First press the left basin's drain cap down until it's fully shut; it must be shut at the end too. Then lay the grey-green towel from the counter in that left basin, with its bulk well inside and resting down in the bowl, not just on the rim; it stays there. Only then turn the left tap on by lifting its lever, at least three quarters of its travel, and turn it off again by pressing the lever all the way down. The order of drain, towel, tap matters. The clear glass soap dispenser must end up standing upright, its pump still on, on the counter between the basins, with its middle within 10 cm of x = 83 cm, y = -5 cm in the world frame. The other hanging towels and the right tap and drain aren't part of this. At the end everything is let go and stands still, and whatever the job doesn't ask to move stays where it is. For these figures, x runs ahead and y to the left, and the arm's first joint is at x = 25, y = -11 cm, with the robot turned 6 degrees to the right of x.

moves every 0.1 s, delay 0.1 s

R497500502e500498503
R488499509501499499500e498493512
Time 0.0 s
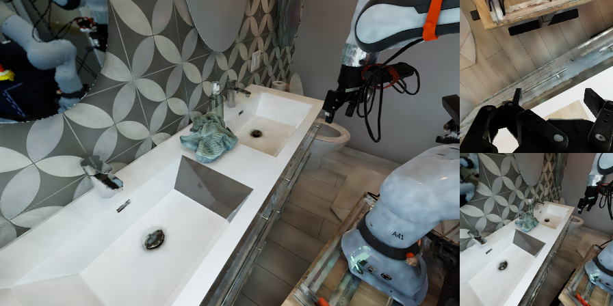C540 R587584390504600496411502455087e631507284

R473497518503497497500e495486525
R455497525504496496500e490479538
R439499527505495496500e484477547
R424503525505493497500e476477553
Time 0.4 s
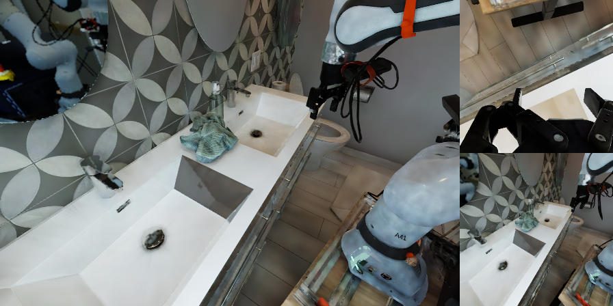C540 R570583399508600502414508450087e626501296

R408508519506492498500e467480556
R392514509506491499500e457484556
R380521493506489500500e447490552
R373529474505488502500e438497546
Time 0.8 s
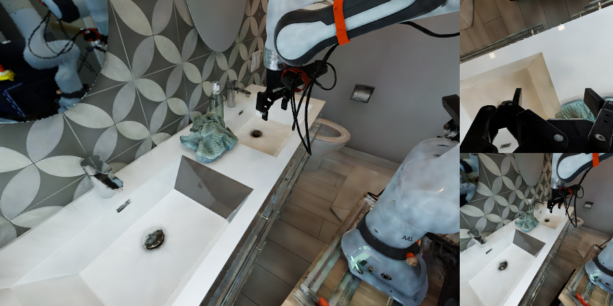C540 R525589401508599512423514438087e610496316

R372536454504488504500e434505536
R378542436502488505500e432512526
R389546421500488505500e432518517
R404548411498489505500e436523507
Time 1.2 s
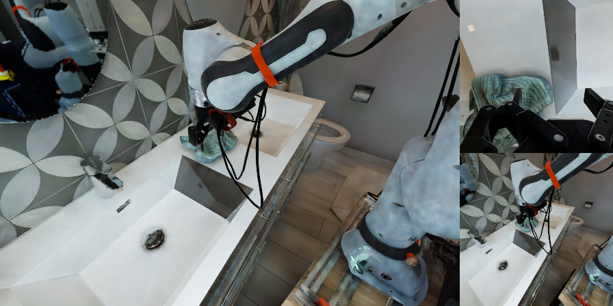C540 R474607373498599515435510424087e583499328

R422547409497491505500e442525497
R440542414497493504500e452524493
R457535427496494503500e463522492
R471525444497496502500e474517493
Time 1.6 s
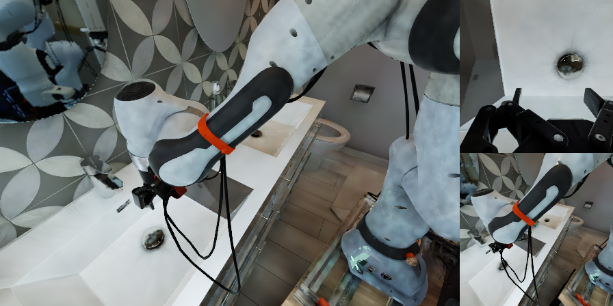C540 R447626335491599510445503416087e563508327

R485514468498498502500e486510495
R495504491e496503499
R500499503
R501499502
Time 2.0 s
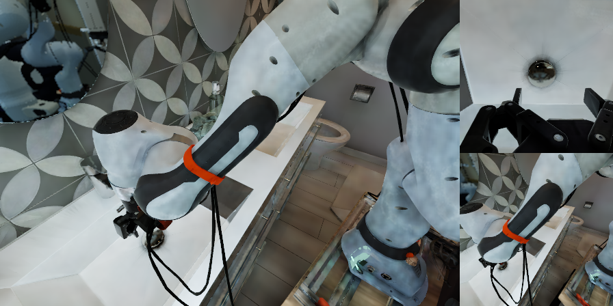C540 R444629327489599508447501415087e557511326

hold
hold
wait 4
R496514503500501500460
R492528506500501500460
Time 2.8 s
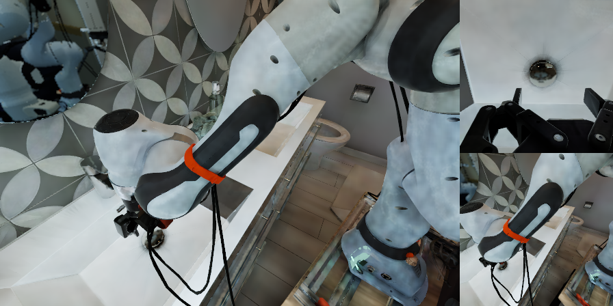C540 R444630327489599508446501416084e556513326

R489535507500500500460
R488533507500500500460
R489529506500501500460
R490529506500501500460
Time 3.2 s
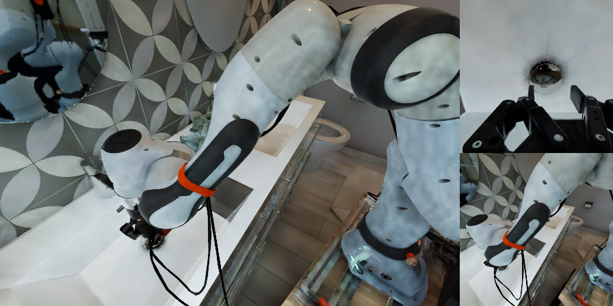C540 R440644330490599508446501416045e549519327

R491528505500500500460
R492521503501500500464
R494515502501500500474
R496511501500500500483
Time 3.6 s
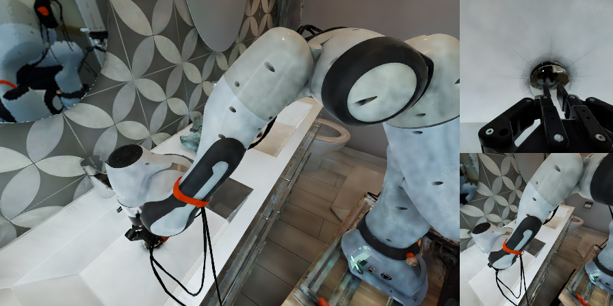C540 R438654331490599508446501416007e544525328

R497510502500500500493
R498509502
R498510500
R498507500
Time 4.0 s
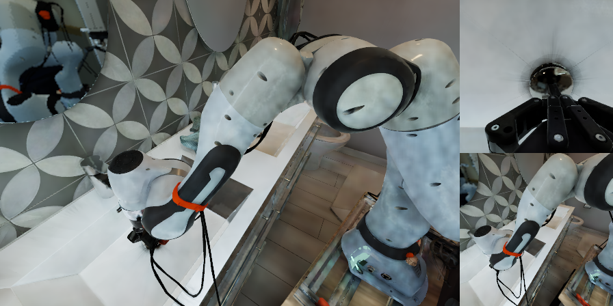C540 R437657332490599508446501416000e542527329

R498506501
R498506501
R498509500
R498508500
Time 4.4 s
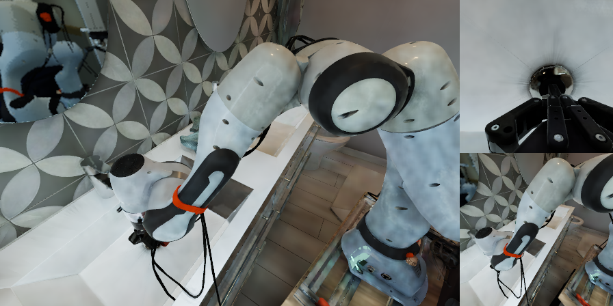C540 R437660332490599508446501416000e541528329

R498504500
R499502500
R499502500
R499502500
R499502500
R499502500
R499502500
R499502500
R499502500
R502482500499508500518
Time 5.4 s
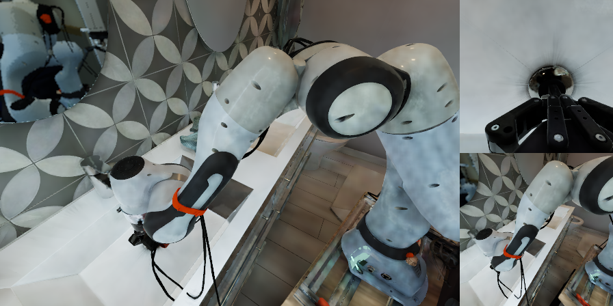C540 R437660332490599508446501416000e542527328

R506463501498515500518
R514453510498517499535
R521461518498517499526
R521479525499515499537
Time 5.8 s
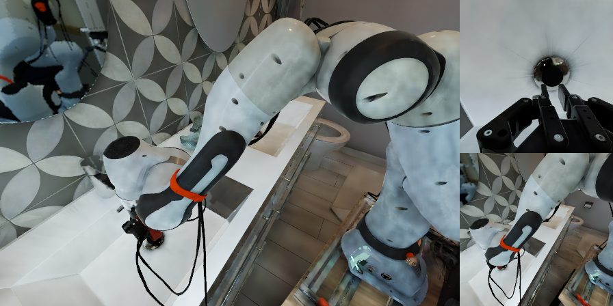C540 R441645336492599508427500432030e548521328

R520484525499513500528
R516484519498511500519
R517482519498510500531
R517483522498512499522
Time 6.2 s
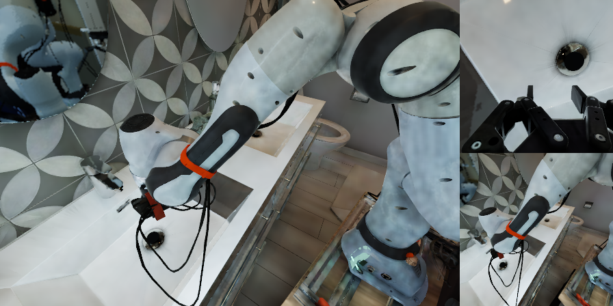C540 R447639346493599508416498446058e554515329

R516484522499511499521
R518479527498512499521
R520476532498515500512
R522471539498515500505
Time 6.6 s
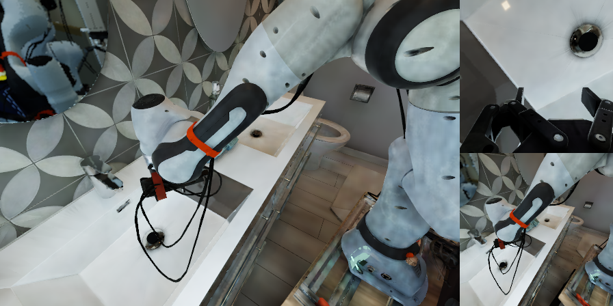C540 R454631359495600507406498465087e560510331

R521471538498514499500
R518472536498514499500
R517471539498515499500
R518470539498515499500
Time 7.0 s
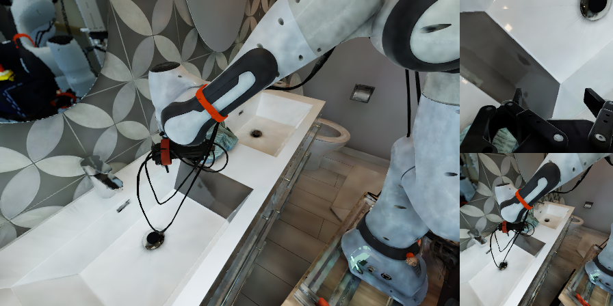C540 R462619377497600506401498487087e567506334

R518470539498514499500
R517471538498514500500
R517471539498515500500
R518471539498515500500
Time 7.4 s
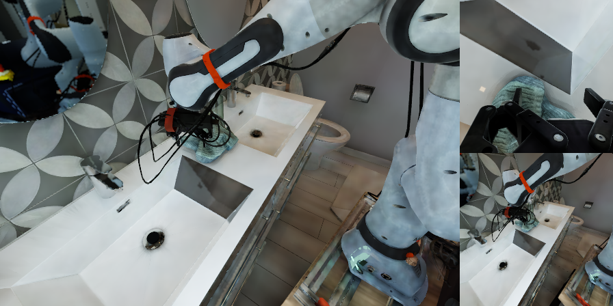C540 R469607394499600504400498509087e571505337

R517470538497514499500
R517471538497514499500
R516471539498514499500
R515472539498514500500
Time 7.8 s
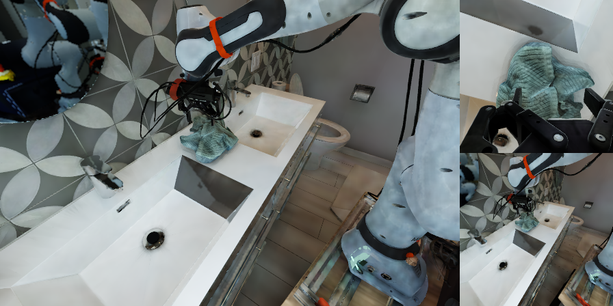C540 R476595412500600502405499531087e572505341

R515472539497515500500
R516471540497515500500
R516471540498514499500
R508483521498508499500
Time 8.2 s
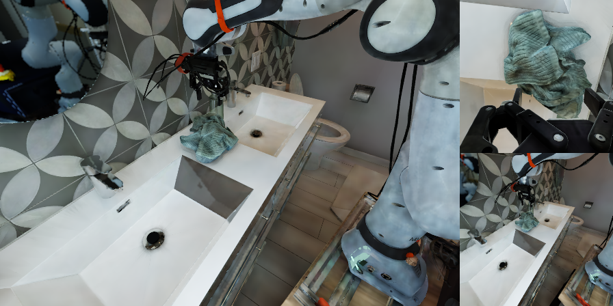C540 R483584430500600500415500552087e571507345

R501494503
R497502495
R499500498
R502498500
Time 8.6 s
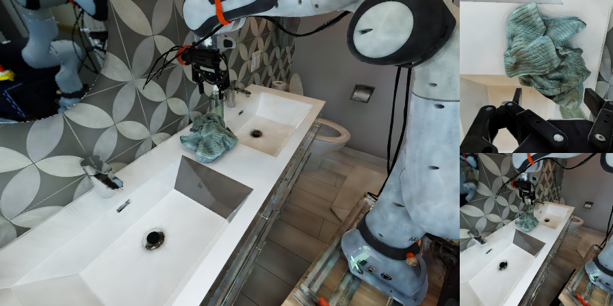C540 R483583431501600499416502554087e570509348

R501498499
R500498498
hold
hold
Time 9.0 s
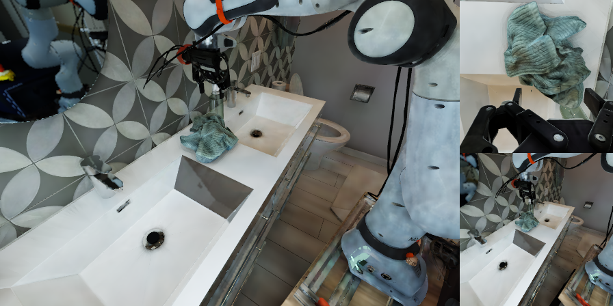C540 R483582431501600499415502553087e570508347

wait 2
R501515499500498500500
R501530498500497500500
R501537499501497501500
R500534500501497501500
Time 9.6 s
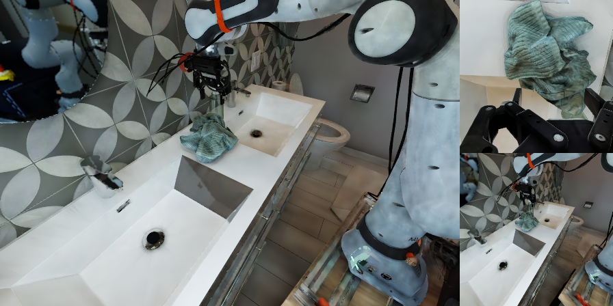C540 R484592430501600499414502550087e569509348

R500532499500497501500
R500532499
R499535501
R499533501
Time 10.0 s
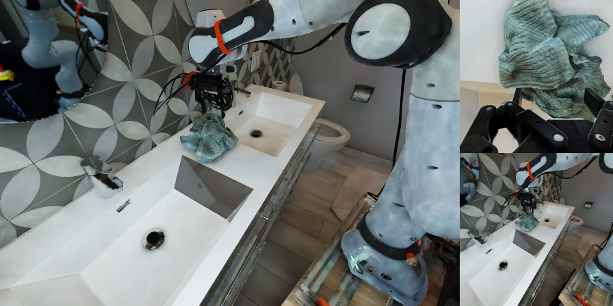C540 R485605430501600498412501548087e568510348

R499531501
R499518501
R499514501
R499513500
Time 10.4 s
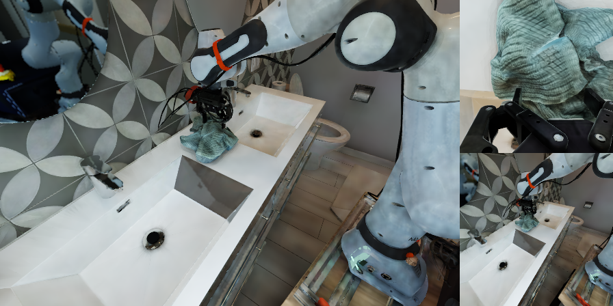C540 R484614430500600498412501548087e566512350

R499517500
R499515501
R499509501
R499508501
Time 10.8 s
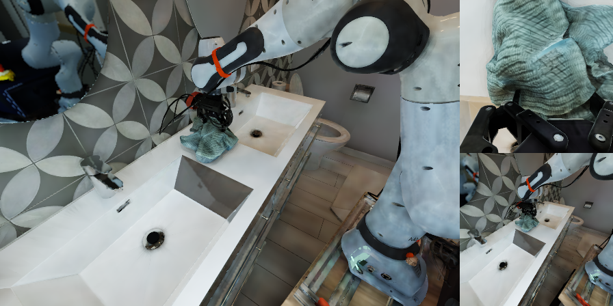C540 R485620429500600498412501548087e565513350

R499508501
R499509501
R499508501
R499507501
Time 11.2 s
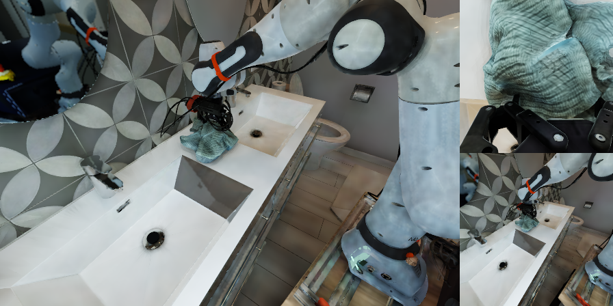C540 R485623430500600498412501548087e564513351

R499504501
hold
hold
hold
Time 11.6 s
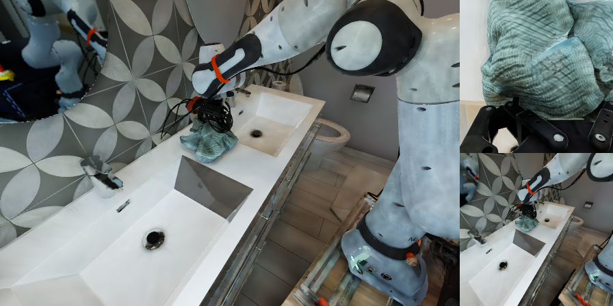C540 R484624430500600499412501548087e564514351

hold
hold
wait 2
R499499500500499500460
R500498500500499500460
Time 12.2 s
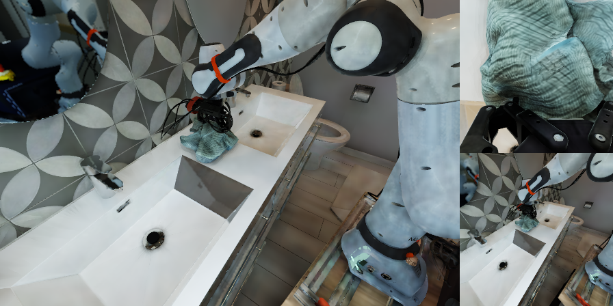C540 R484624430500600499412501548084e564514351

R500498500500500499460
R501499499500500499460
R500499500501500500460
R501500500501500500460
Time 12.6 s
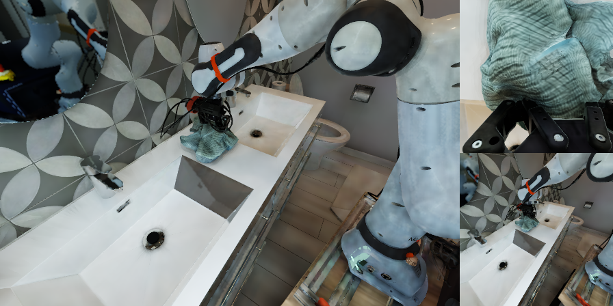C540 R484623430500600499412501547045e564514351

R502501499500500499460
R502500499500500499462
R501493499500500499462
R500485500500500500462
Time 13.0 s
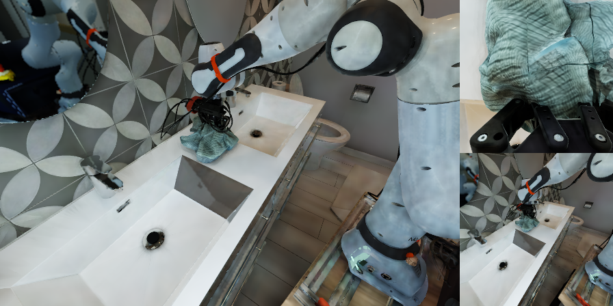C540 R484623430501600499412501547038e565513350

R500463495
R500448490
R499441486
R499445486
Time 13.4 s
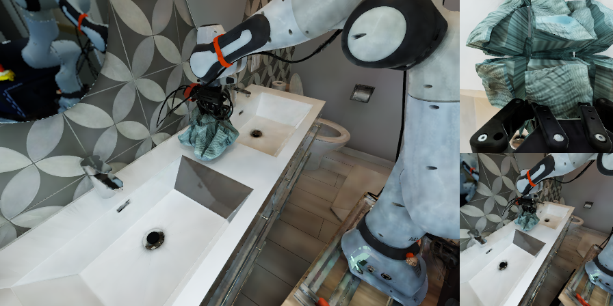C540 R484604426500600499412501547037e569509347

R499449485
R499448483
R499446480
R499448479
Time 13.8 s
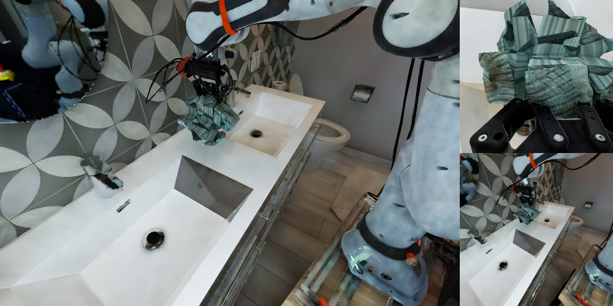C540 R484583419500600499412501547037e575504342

R499470488
R499491497
R499505504
R498502503
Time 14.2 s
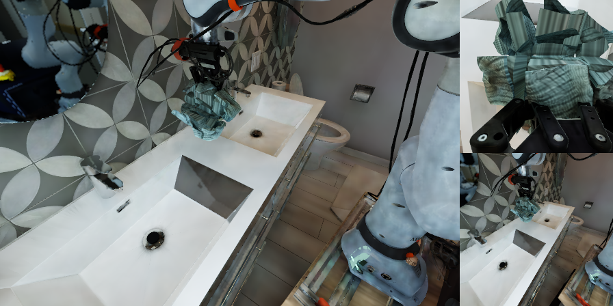C540 R484576416501600499412502548037e577502340

R499496500
R500498499
hold
hold
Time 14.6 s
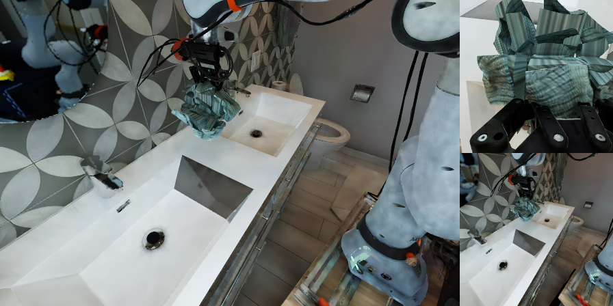C540 R484575416501600499412501547037e577503340

hold
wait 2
R496503496500497500490e499500500
R486513485500490500490e496501498
R473527468501480499490e491502495
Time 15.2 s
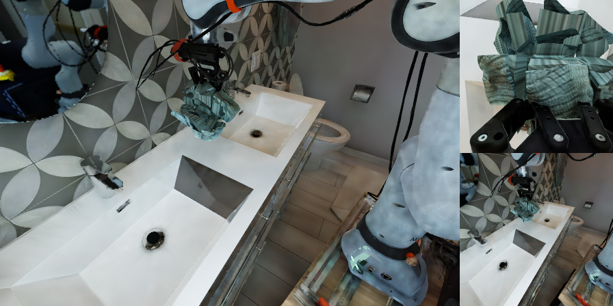C540 R481577413501600499409501541037e576503339

R463541452501471499490e487504492
R460548438501464499490e486504490
R462551429501459500490e486504489
R466553421501457500490e487504487
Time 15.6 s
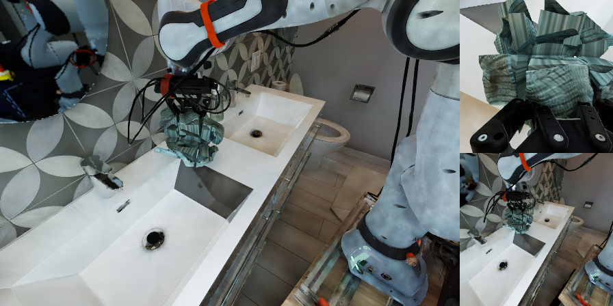C540 R465596387502600500401502488037e570505336

R473553415500457500490e487505486
R481550416499458500490e487505486
R488543423499461501490e490504487
R495535434500468501490e492503489
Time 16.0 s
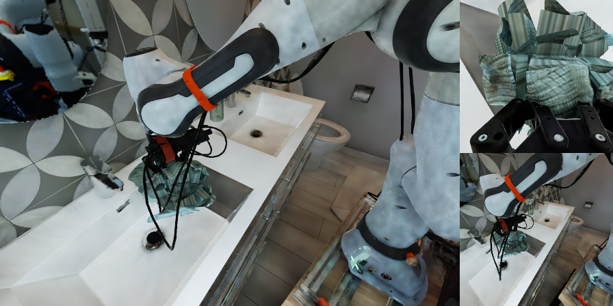C540 R455618351502600500428502431037e565507330

R499526450500476501490e495502492
R501515472500486500490e497501495
R501504492500495500490e499501499
hold
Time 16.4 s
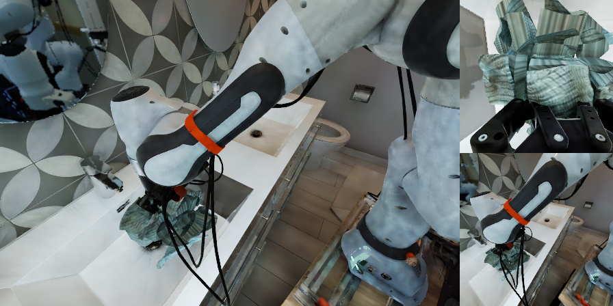C540 R455625336501600501445501416037e563508327

R500499502
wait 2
R500502500
R500505499
R500507499
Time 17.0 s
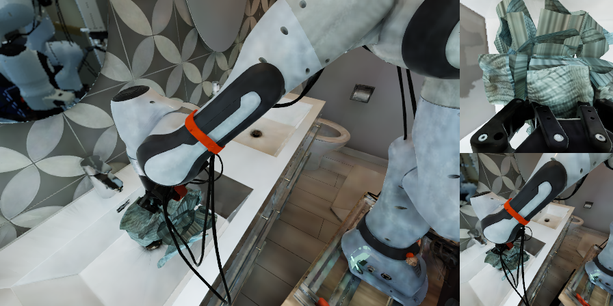C540 R456626336501600501446501416037e563508327

R499508499
R499508500
R499507500
R499507499
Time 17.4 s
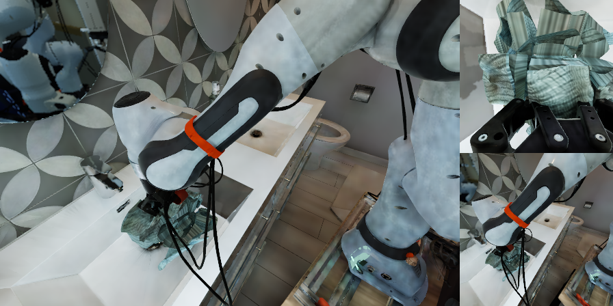C540 R455629336501600501446501416037e562509328

R499507499
R499507499
R499508500
R499509499
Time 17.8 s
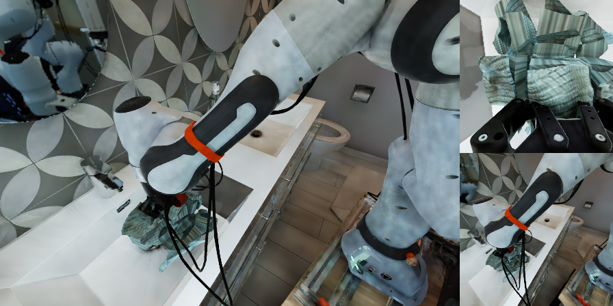C540 R455630336501600501446501416037e560509328

R499509498
R499510497
R499508499
R500507499
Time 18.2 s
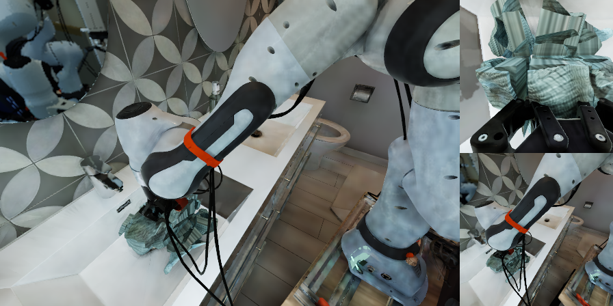C540 R455633335501600501446501416037e559510328

R500510499
R500512500
R500500500
R500500500
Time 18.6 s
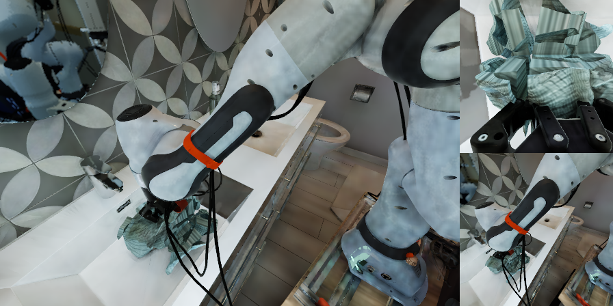C540 R454634335501600501445501416036e559511328

hold
hold
hold
R500502500500500500540
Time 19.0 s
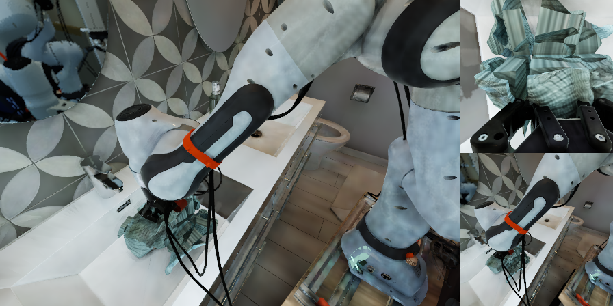C540 R454634335501600501446501416036e559511328

R500503500500500500540
R500503500500500500540
R499502500500500501540
R500500500500500501533
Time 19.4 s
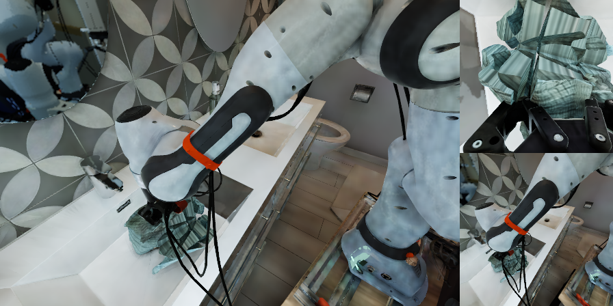C540 R454635335501600501446501416063e559511328

R501500500500500500524
R498477500504500506515
R494454500508500512506
R494445499510500515500
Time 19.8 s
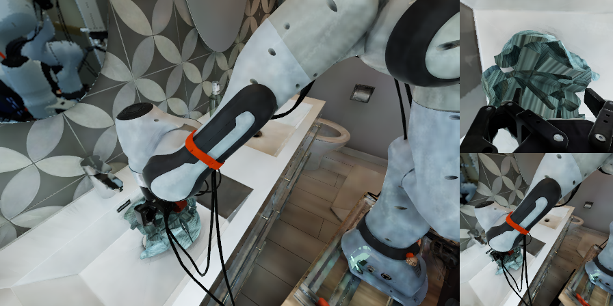C540 R452625335491599506446500416087e563508327

R493454500510501515500
R483467504510501515500
R481469504510500515500
R478470503510500514500
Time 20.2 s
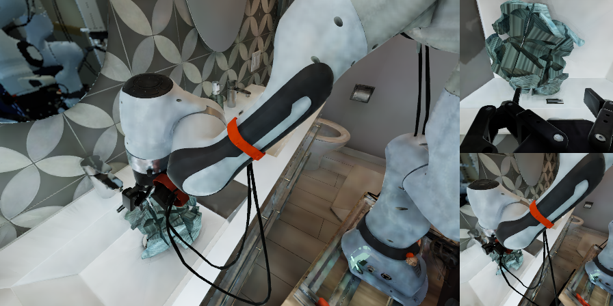C540 R446608335470593520446500416087e573502323

R476472505510501515500
R473475505510501515500
R472476505510500515500
R471476505510501514500
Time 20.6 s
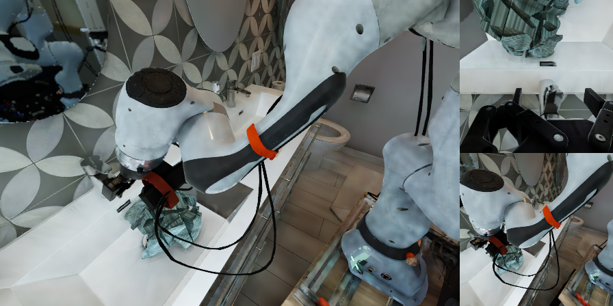C540 R435596337451581532446501416087e574501322

R470476505510501515500
R482486503506500509500
R495498501501500503500
R501502500
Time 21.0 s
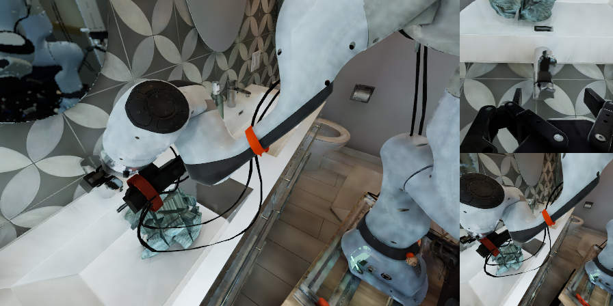C540 R428590338441571539445501416087e572502322

hold
hold
hold
hold
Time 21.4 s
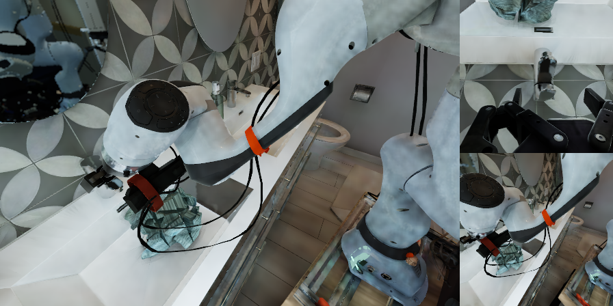C540 R427590338441571539445500416087e572503322

R491504506500500500467
R480508513500500500467
R473511516500499500471
R474511514500499500481
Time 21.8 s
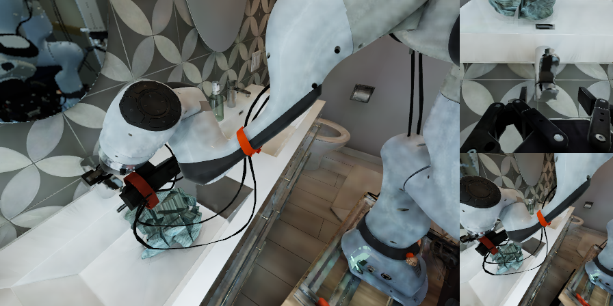C540 R421592342441571539445501416064e568505322

R487504507500500500490
R492501504500500500460
R493502504500500500460
R494503504500500500460
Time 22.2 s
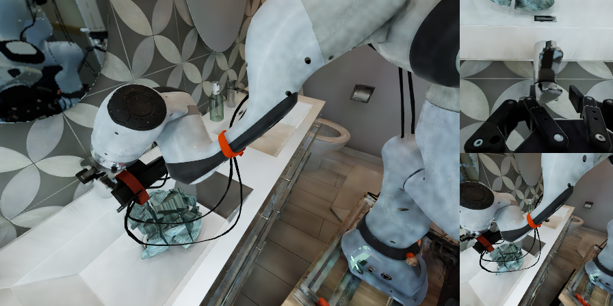C540 R417594344441571539446501416041e563508323

R496502502500500500460
R500500499500500500468
R500499499500500500471
R499496500497500495471
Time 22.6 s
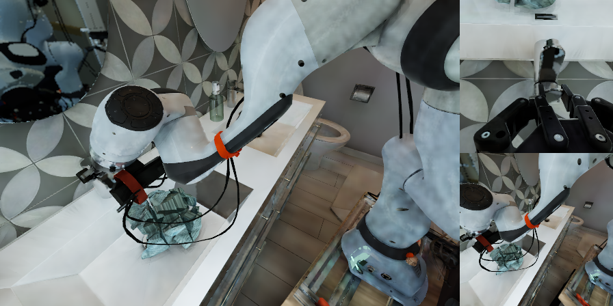C540 R416594345441571539446501416028e561509324

R498493501494500490471
R496489501492500488490
R495489502492500488490
R495489502492500488490
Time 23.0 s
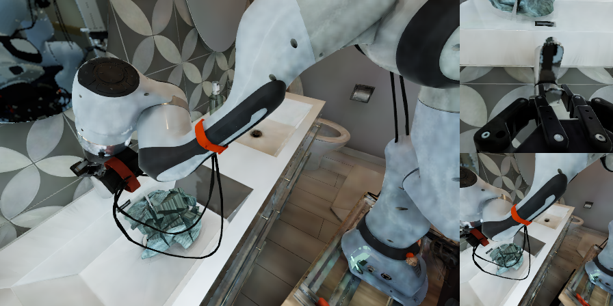C540 R416592346453583531446501416028e560510326

R494489503492500488490
R494490503492500489490
R493490503492500489490
R495493502496501493490
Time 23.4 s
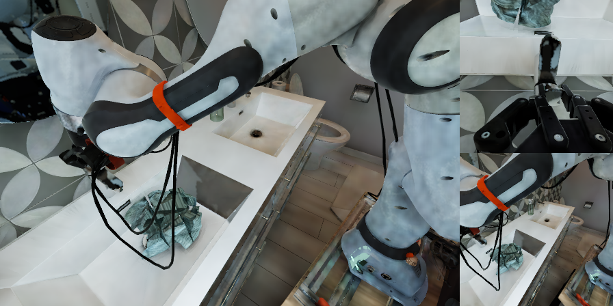C540 R414589347468592521446501416028e555514328

R496496501
R498498501
R498498501
R498498501
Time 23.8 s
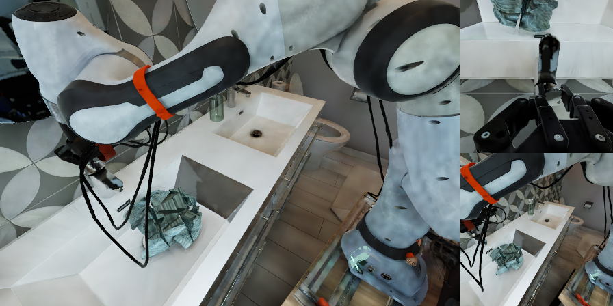C540 R414589347471594520445501416028e554515329

R498498501
R498498501
R498498501
R500501499503500506490
R502504498507500511490
R504507497508499514490
R506510496508500512490
R505511495507501511490
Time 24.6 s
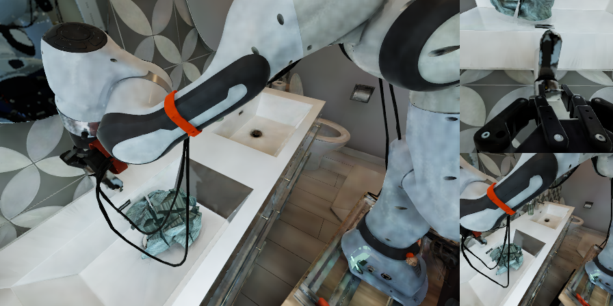C540 R414590346456585529446500416028e559511327

R505511495507501511490
R505511496507500510490
R504511497506500509490
R503509497505500507490
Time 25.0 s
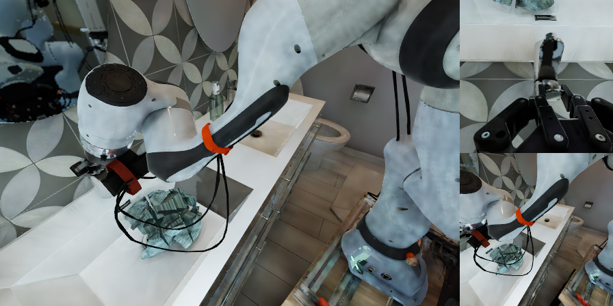C540 R416593345444574537445501416028e561508324

R503509498504500507490
R503510498505500508490
R503510498505500507490
R502507498502500504490
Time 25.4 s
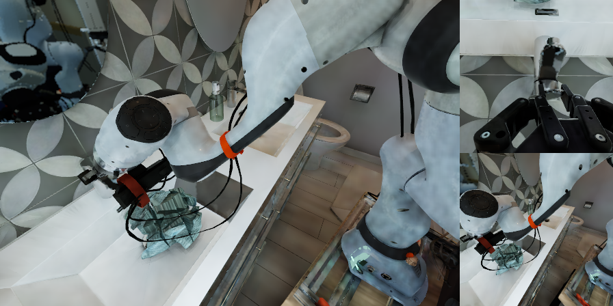C540 R416594345436564542446500416028e562508322

R502507498
R502507498
R502507498
R502507498
R502507498
R502507498
R502507498
R502506498499501499540
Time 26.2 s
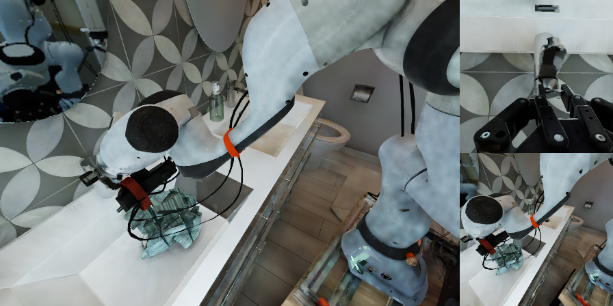C540 R416594345435563542446500416028e562508321

R502505498499501499540
R502505498499500499540
R500501500501500500533
R510485495500500500524
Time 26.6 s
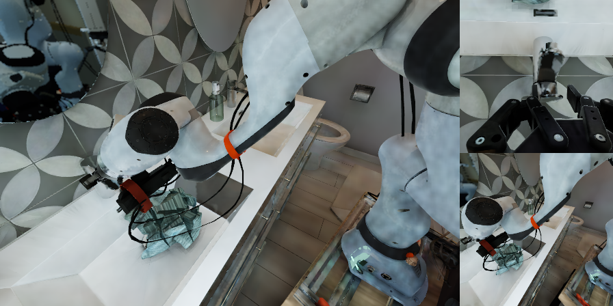C540 R417595344436564542446500416055e564507321

R521470489500501500515
R534463485499498496506
R538470485497496492500
R537478487494494490500
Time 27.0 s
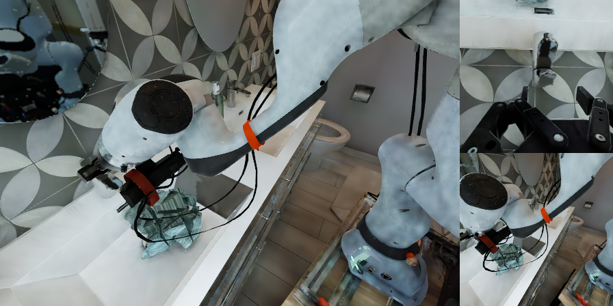C540 R427582338437568538449501414070e576501321

R537476487494493490500
R524487491496496494500
R509498498499499497500
R497507502
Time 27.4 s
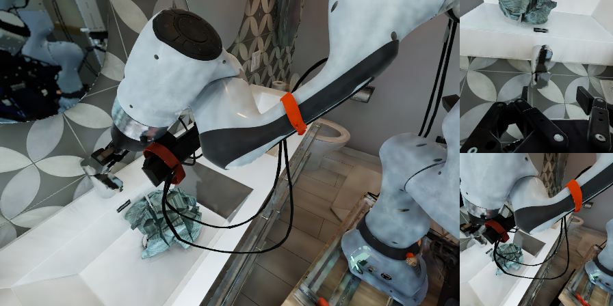C540 R438575335441575531454501411070e587497322

R497503501
R500498501
hold
hold
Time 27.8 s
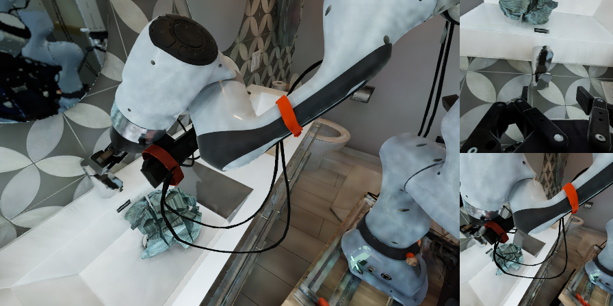C540 R437576335441575531454501411070e586497322

hold
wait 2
R500500503e500500500
R501500510e500500501
R501500520500501499500e499500502
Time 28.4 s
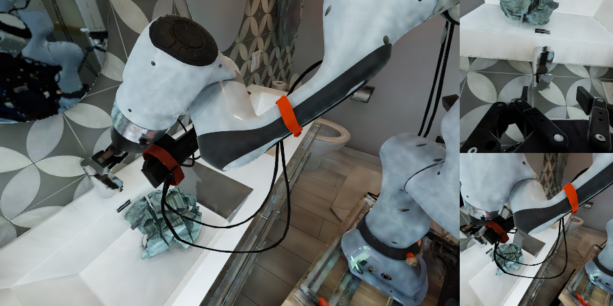C540 R437576337441575531454501411070e586497322

R502500530499502497500e499500504
R504500538499502496500e498501505
R505500546500502496500e497501506
R507501553500502496500e497501507
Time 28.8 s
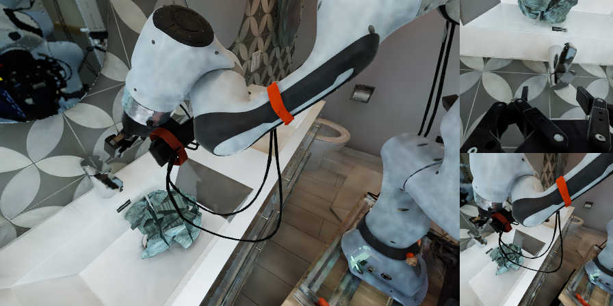C540 R439576353446577533451503413070e586497324

R510501558499503496500e497501508
R513500562498503496500e498501509
R518500565498502496500e499501509
R521500567498501497500e499501510
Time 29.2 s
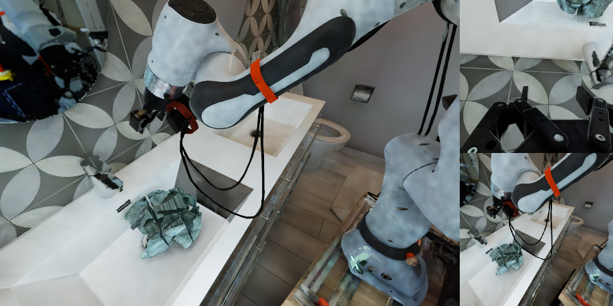C540 R445576380453581535447505415070e585498327

R524500568498501498500e499501511
R528499568497501498500e500501511
R531499568497501499500e500502512
R534498565498501499500e501502512
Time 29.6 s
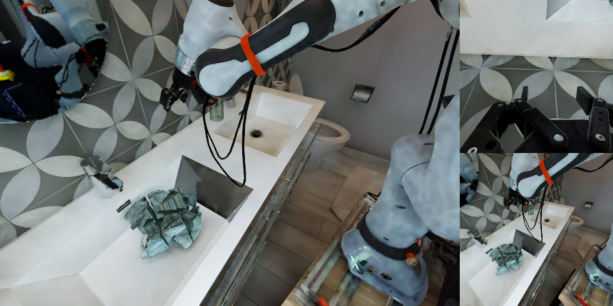C540 R458576410456583533444504417070e586498332

R536498562498501500500e501501511
R538498559498501501500e502501511
R538497557499500502500e502502511
R539498553500500503500e502501510
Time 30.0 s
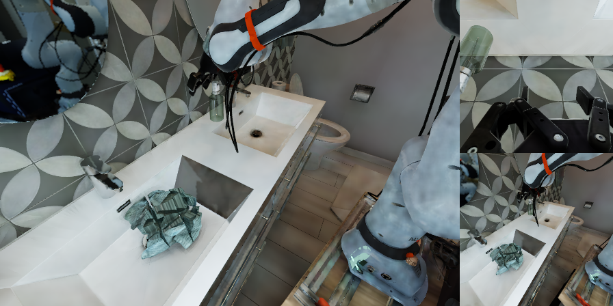C540 R474575436456584533442502418070e587498337

R538497548500500503500e503501509
R537496543501500503500e503501508
R534496538501500503500e503501508
R530497532501500503500e502501507
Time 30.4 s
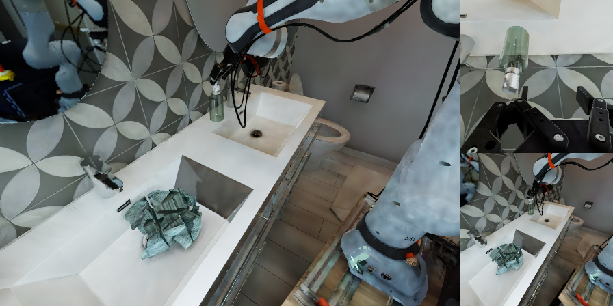C540 R491573455453581534441501419070e589499340

R526498527501500502500e502501506
R521497521502499502500e502501505
R515498515e501501503
R508499508e500501502
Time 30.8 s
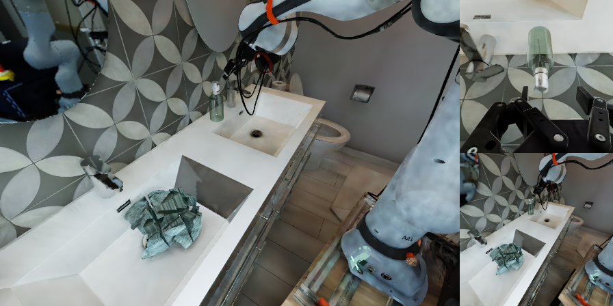C540 R501572465451580536442501419070e590499342

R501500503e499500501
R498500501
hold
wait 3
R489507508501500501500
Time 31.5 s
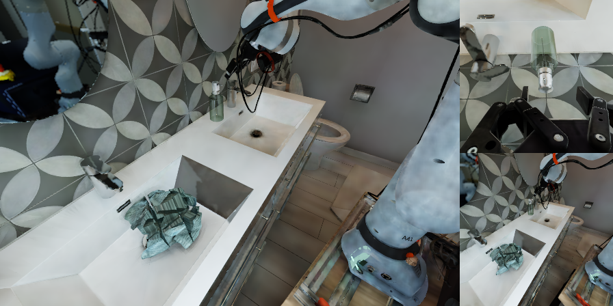C540 R501572465451580536442501419070e588500344

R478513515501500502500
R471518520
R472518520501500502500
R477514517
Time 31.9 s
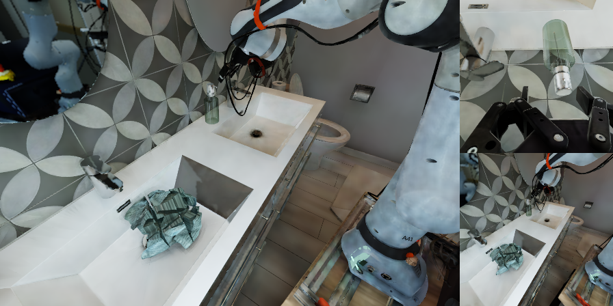C540 R491579472450578537442500419070e581504349

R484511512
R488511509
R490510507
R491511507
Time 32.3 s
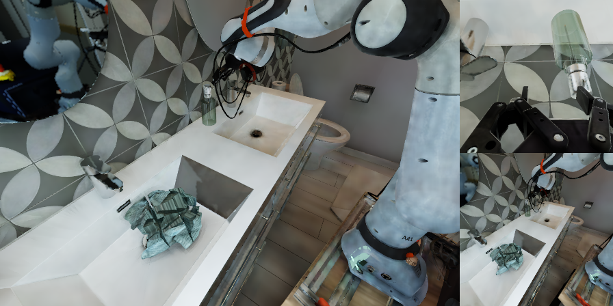C540 R485584476449578537442500419070e576508354

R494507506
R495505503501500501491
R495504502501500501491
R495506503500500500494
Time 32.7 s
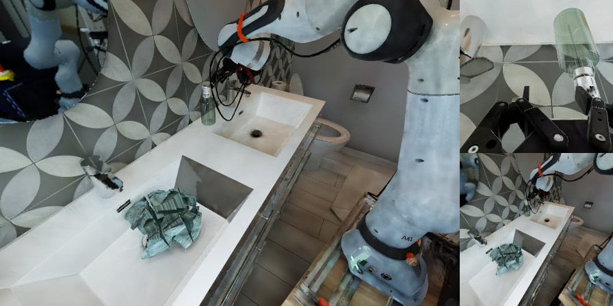C540 R483587477448577537442501419060e574511357

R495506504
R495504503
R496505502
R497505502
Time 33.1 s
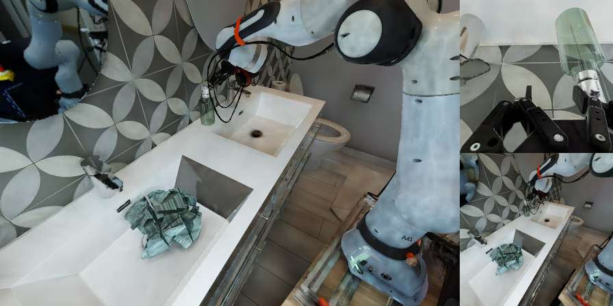C540 R482590479449578537442501419061e572512358

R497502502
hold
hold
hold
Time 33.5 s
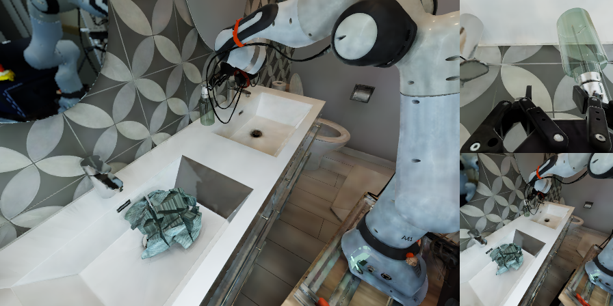C540 R481590479449578537442500419061e573512358

hold
R504482498
R509465496
R509462492
R506473490
R491492486
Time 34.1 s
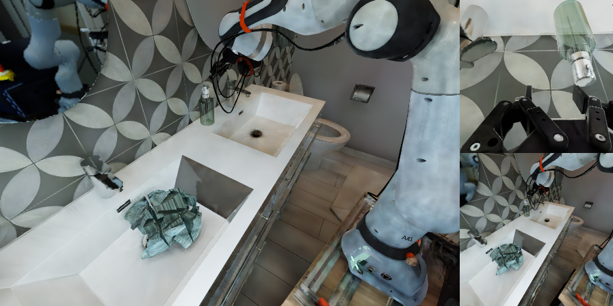C540 R483577477448577537442500418061e575509354

R480498481
R475502478
R479506481
R490505490
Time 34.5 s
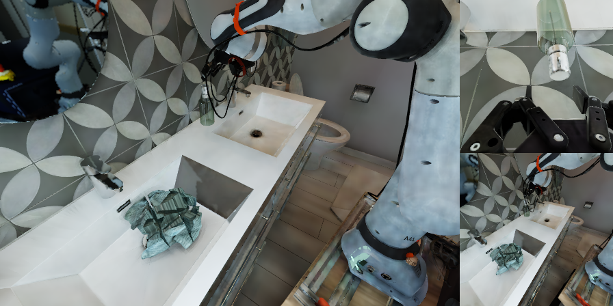C540 R473577468448577537442500418061e574508352

R495512499
R498518504
R497517503
R496512502
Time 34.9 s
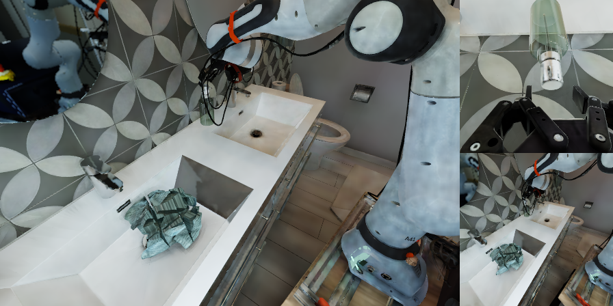C540 R471584468449578537442500419061e572509352

R498508502
R499510503
R498510503
R498505502
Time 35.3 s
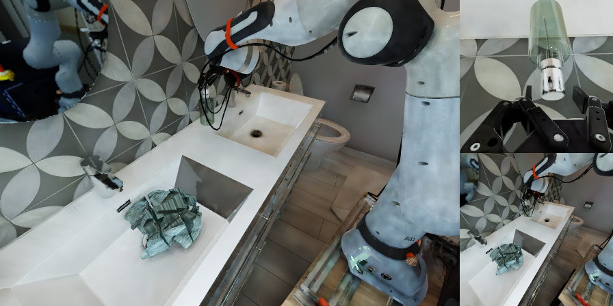C540 R471587468449578537442500419061e570511354

R499504502
R499506502
R499508502
R498507502
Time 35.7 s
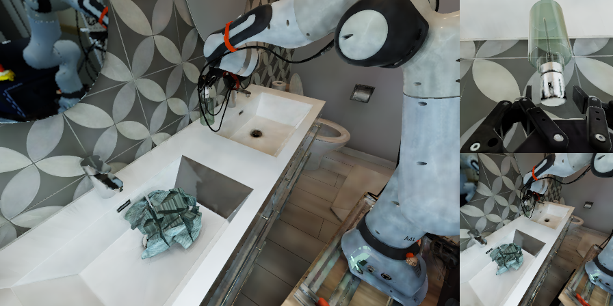C540 R470589469449578537442500419061e569512355

R499503502
hold
hold
hold
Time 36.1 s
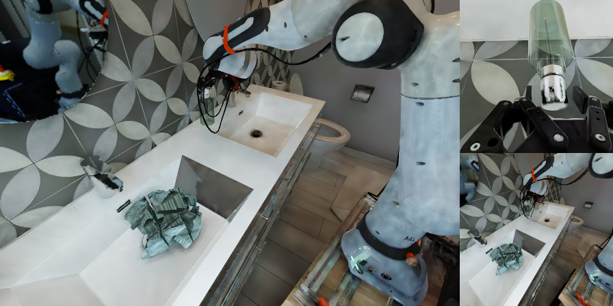C540 R470590469449577537442500419061e569513355

hold
R501500500501500500460
R500499500501500500460
R500499499500500500460
R500499499500500500460
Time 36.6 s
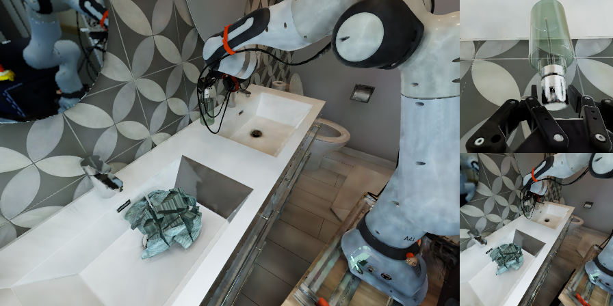C540 R470590469449577538442501419038e569513355

R501499500500500500462
R501499500500500500466
R502487497500500500466
R503474493500500500466
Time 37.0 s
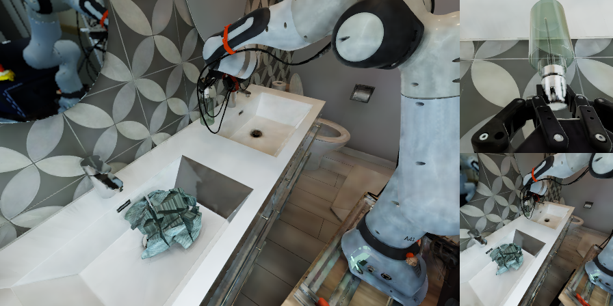C540 R470590469449577537442501419034e570511353

R506464481
R508464471
R507482479
R503493495
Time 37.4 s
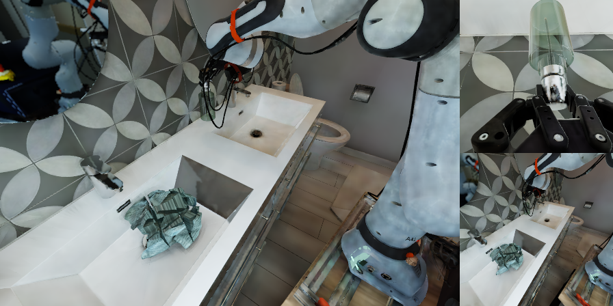C540 R472578459448578536442500418034e575506349

R500500506
R498497504
R497494501
R499494501
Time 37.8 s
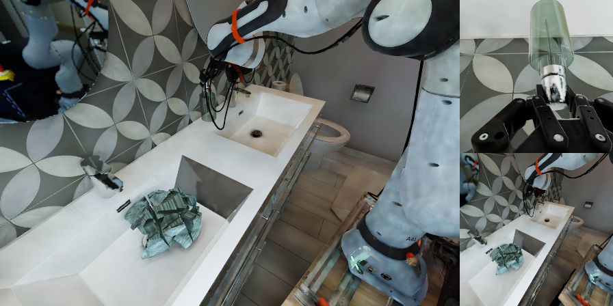C540 R472578461449577537442501419034e575506348

R500497501
R500499500
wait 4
R501500497e502498498
R505501487499501501490e509494494
R509503472498502501490e518488486
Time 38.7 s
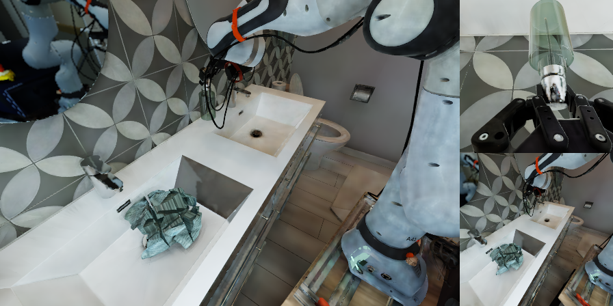C540 R473578459449577537441500419034e578504346

R513504457498503500490e526484479
R515505446498503500490e531482473
R517506440e534483469
R519508437e535485466
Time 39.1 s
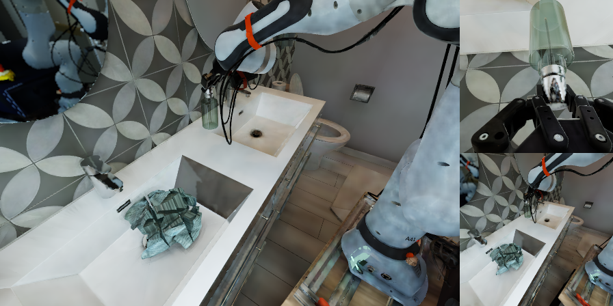C540 R478580438449578536439497421034e588499336

R520509438502501500490e534489465
R520510441e530492466
R520510451503501500490e526495469
R517509465503500499490e519498476
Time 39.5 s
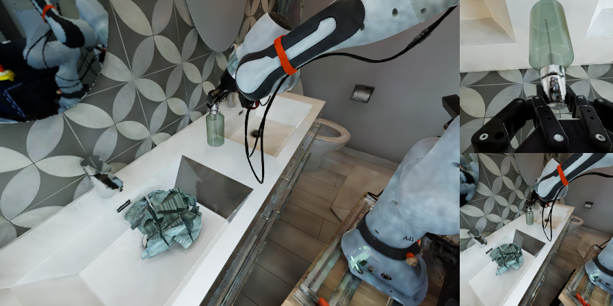C540 R486584414450578538438499421034e600495324

R511505481e511499486
R504502494e503500495
R500498502
R499499502
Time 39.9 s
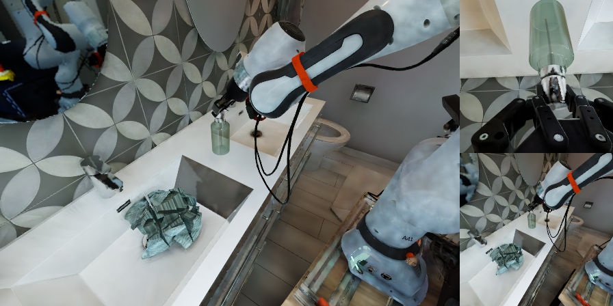C540 R489585409450577539438500421034e604494319

hold
hold
R500503501
R500506501
R500506501
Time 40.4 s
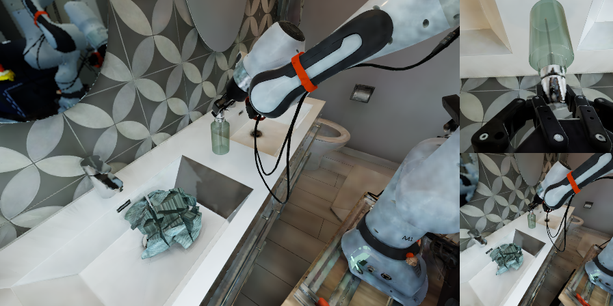C540 R489586409450577539438501421034e603494320

R499506500
R499505500
R500505500
R500505501
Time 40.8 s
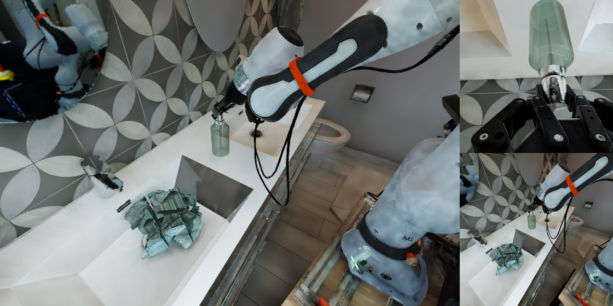C540 R489589409450577539438501421034e602494321

R500506501
R500505500
R500506500
R500506500
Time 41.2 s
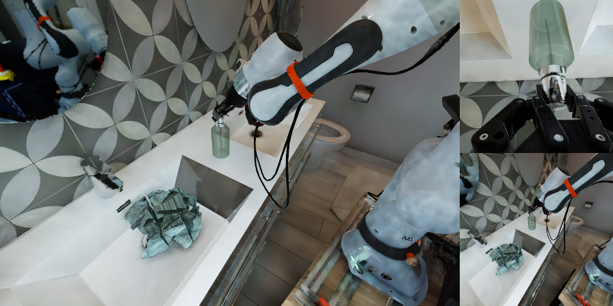C540 R489590409450577540438501421034e601494322

R500506500
R500509499
R501512499
R501513498
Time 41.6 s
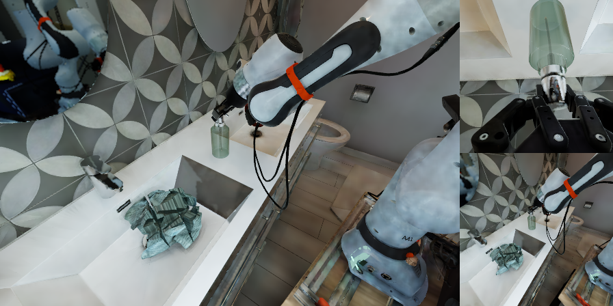C540 R489590409450576540438501421034e601495322

R500500500500500500490
R500500500
R501502499
R501504499
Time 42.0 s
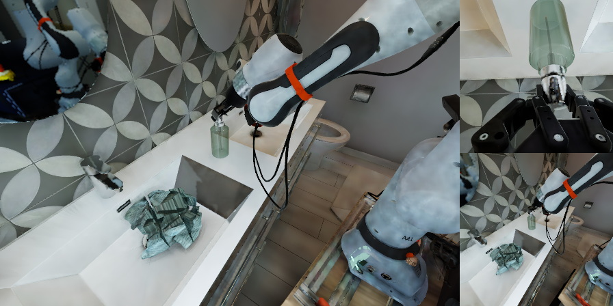C540 R488590410449576540438501421034e601495322

R501504499
R501504499
R501505499500500500540
R501506500500500500540
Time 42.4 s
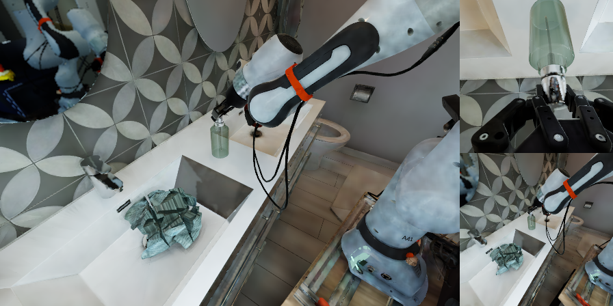C540 R488590409449576541438501421034e600495323

R501506500499500499540
R499500501500500500540
R508485493500500500536
R518475486500500500527
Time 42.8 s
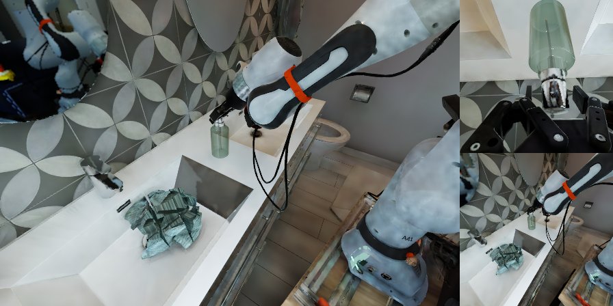C540 R489591409449576541438501421070e603495320

R525467481500500499517
R523469481499500499508
R520472484
R521471484
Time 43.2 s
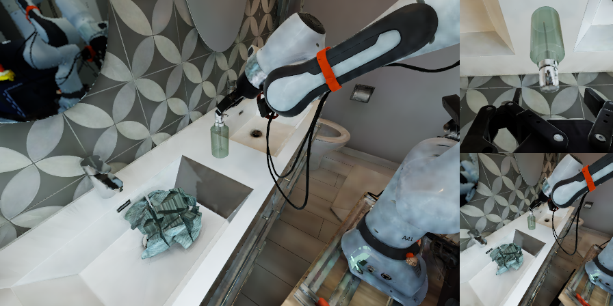C540 R498577402450577541438501422087e615496309

R514483489
R505496495
R498504501
R498501501
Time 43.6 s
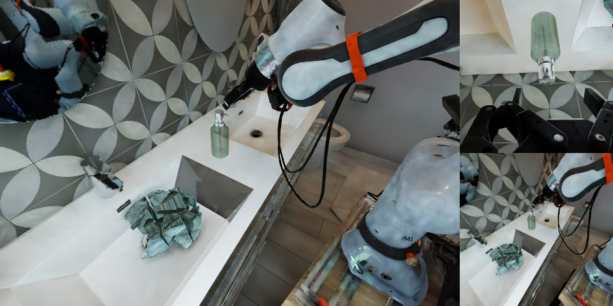C540 R501573400450577540438501422087e622497304

hold
hold
hold
hold
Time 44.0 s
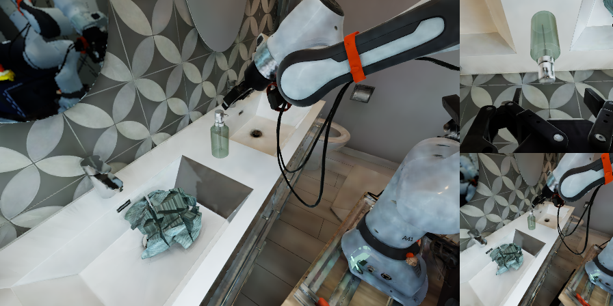C540 R501573400450577540438501422087e621497304

hold
hold
hold
hold
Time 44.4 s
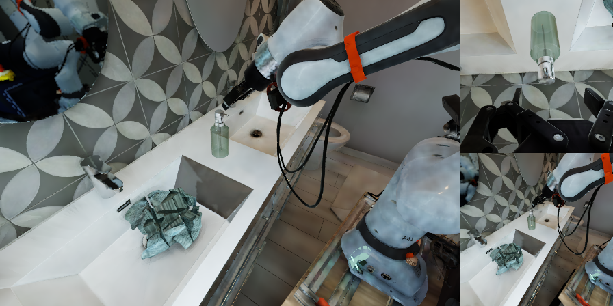C540 R501573399450577540438501422087e621497304

hold
hold
hold
hold
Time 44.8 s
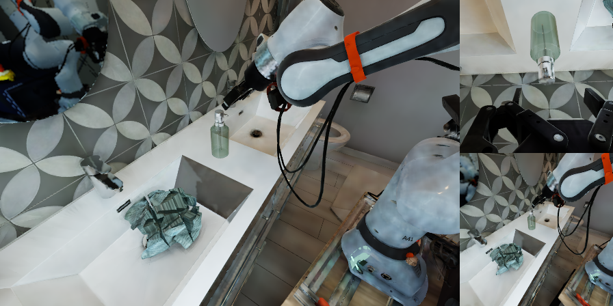C540 R501573399450577540438501421087e621497304

hold
hold
hold
hold
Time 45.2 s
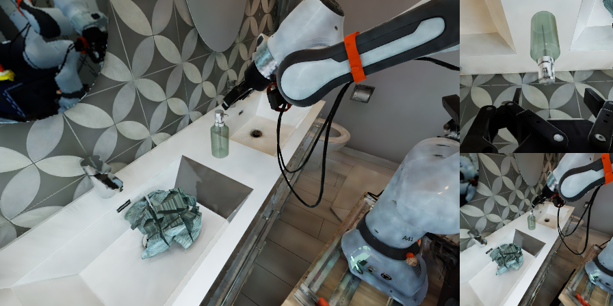C540 R501573399450577540438501421087e621497304

done
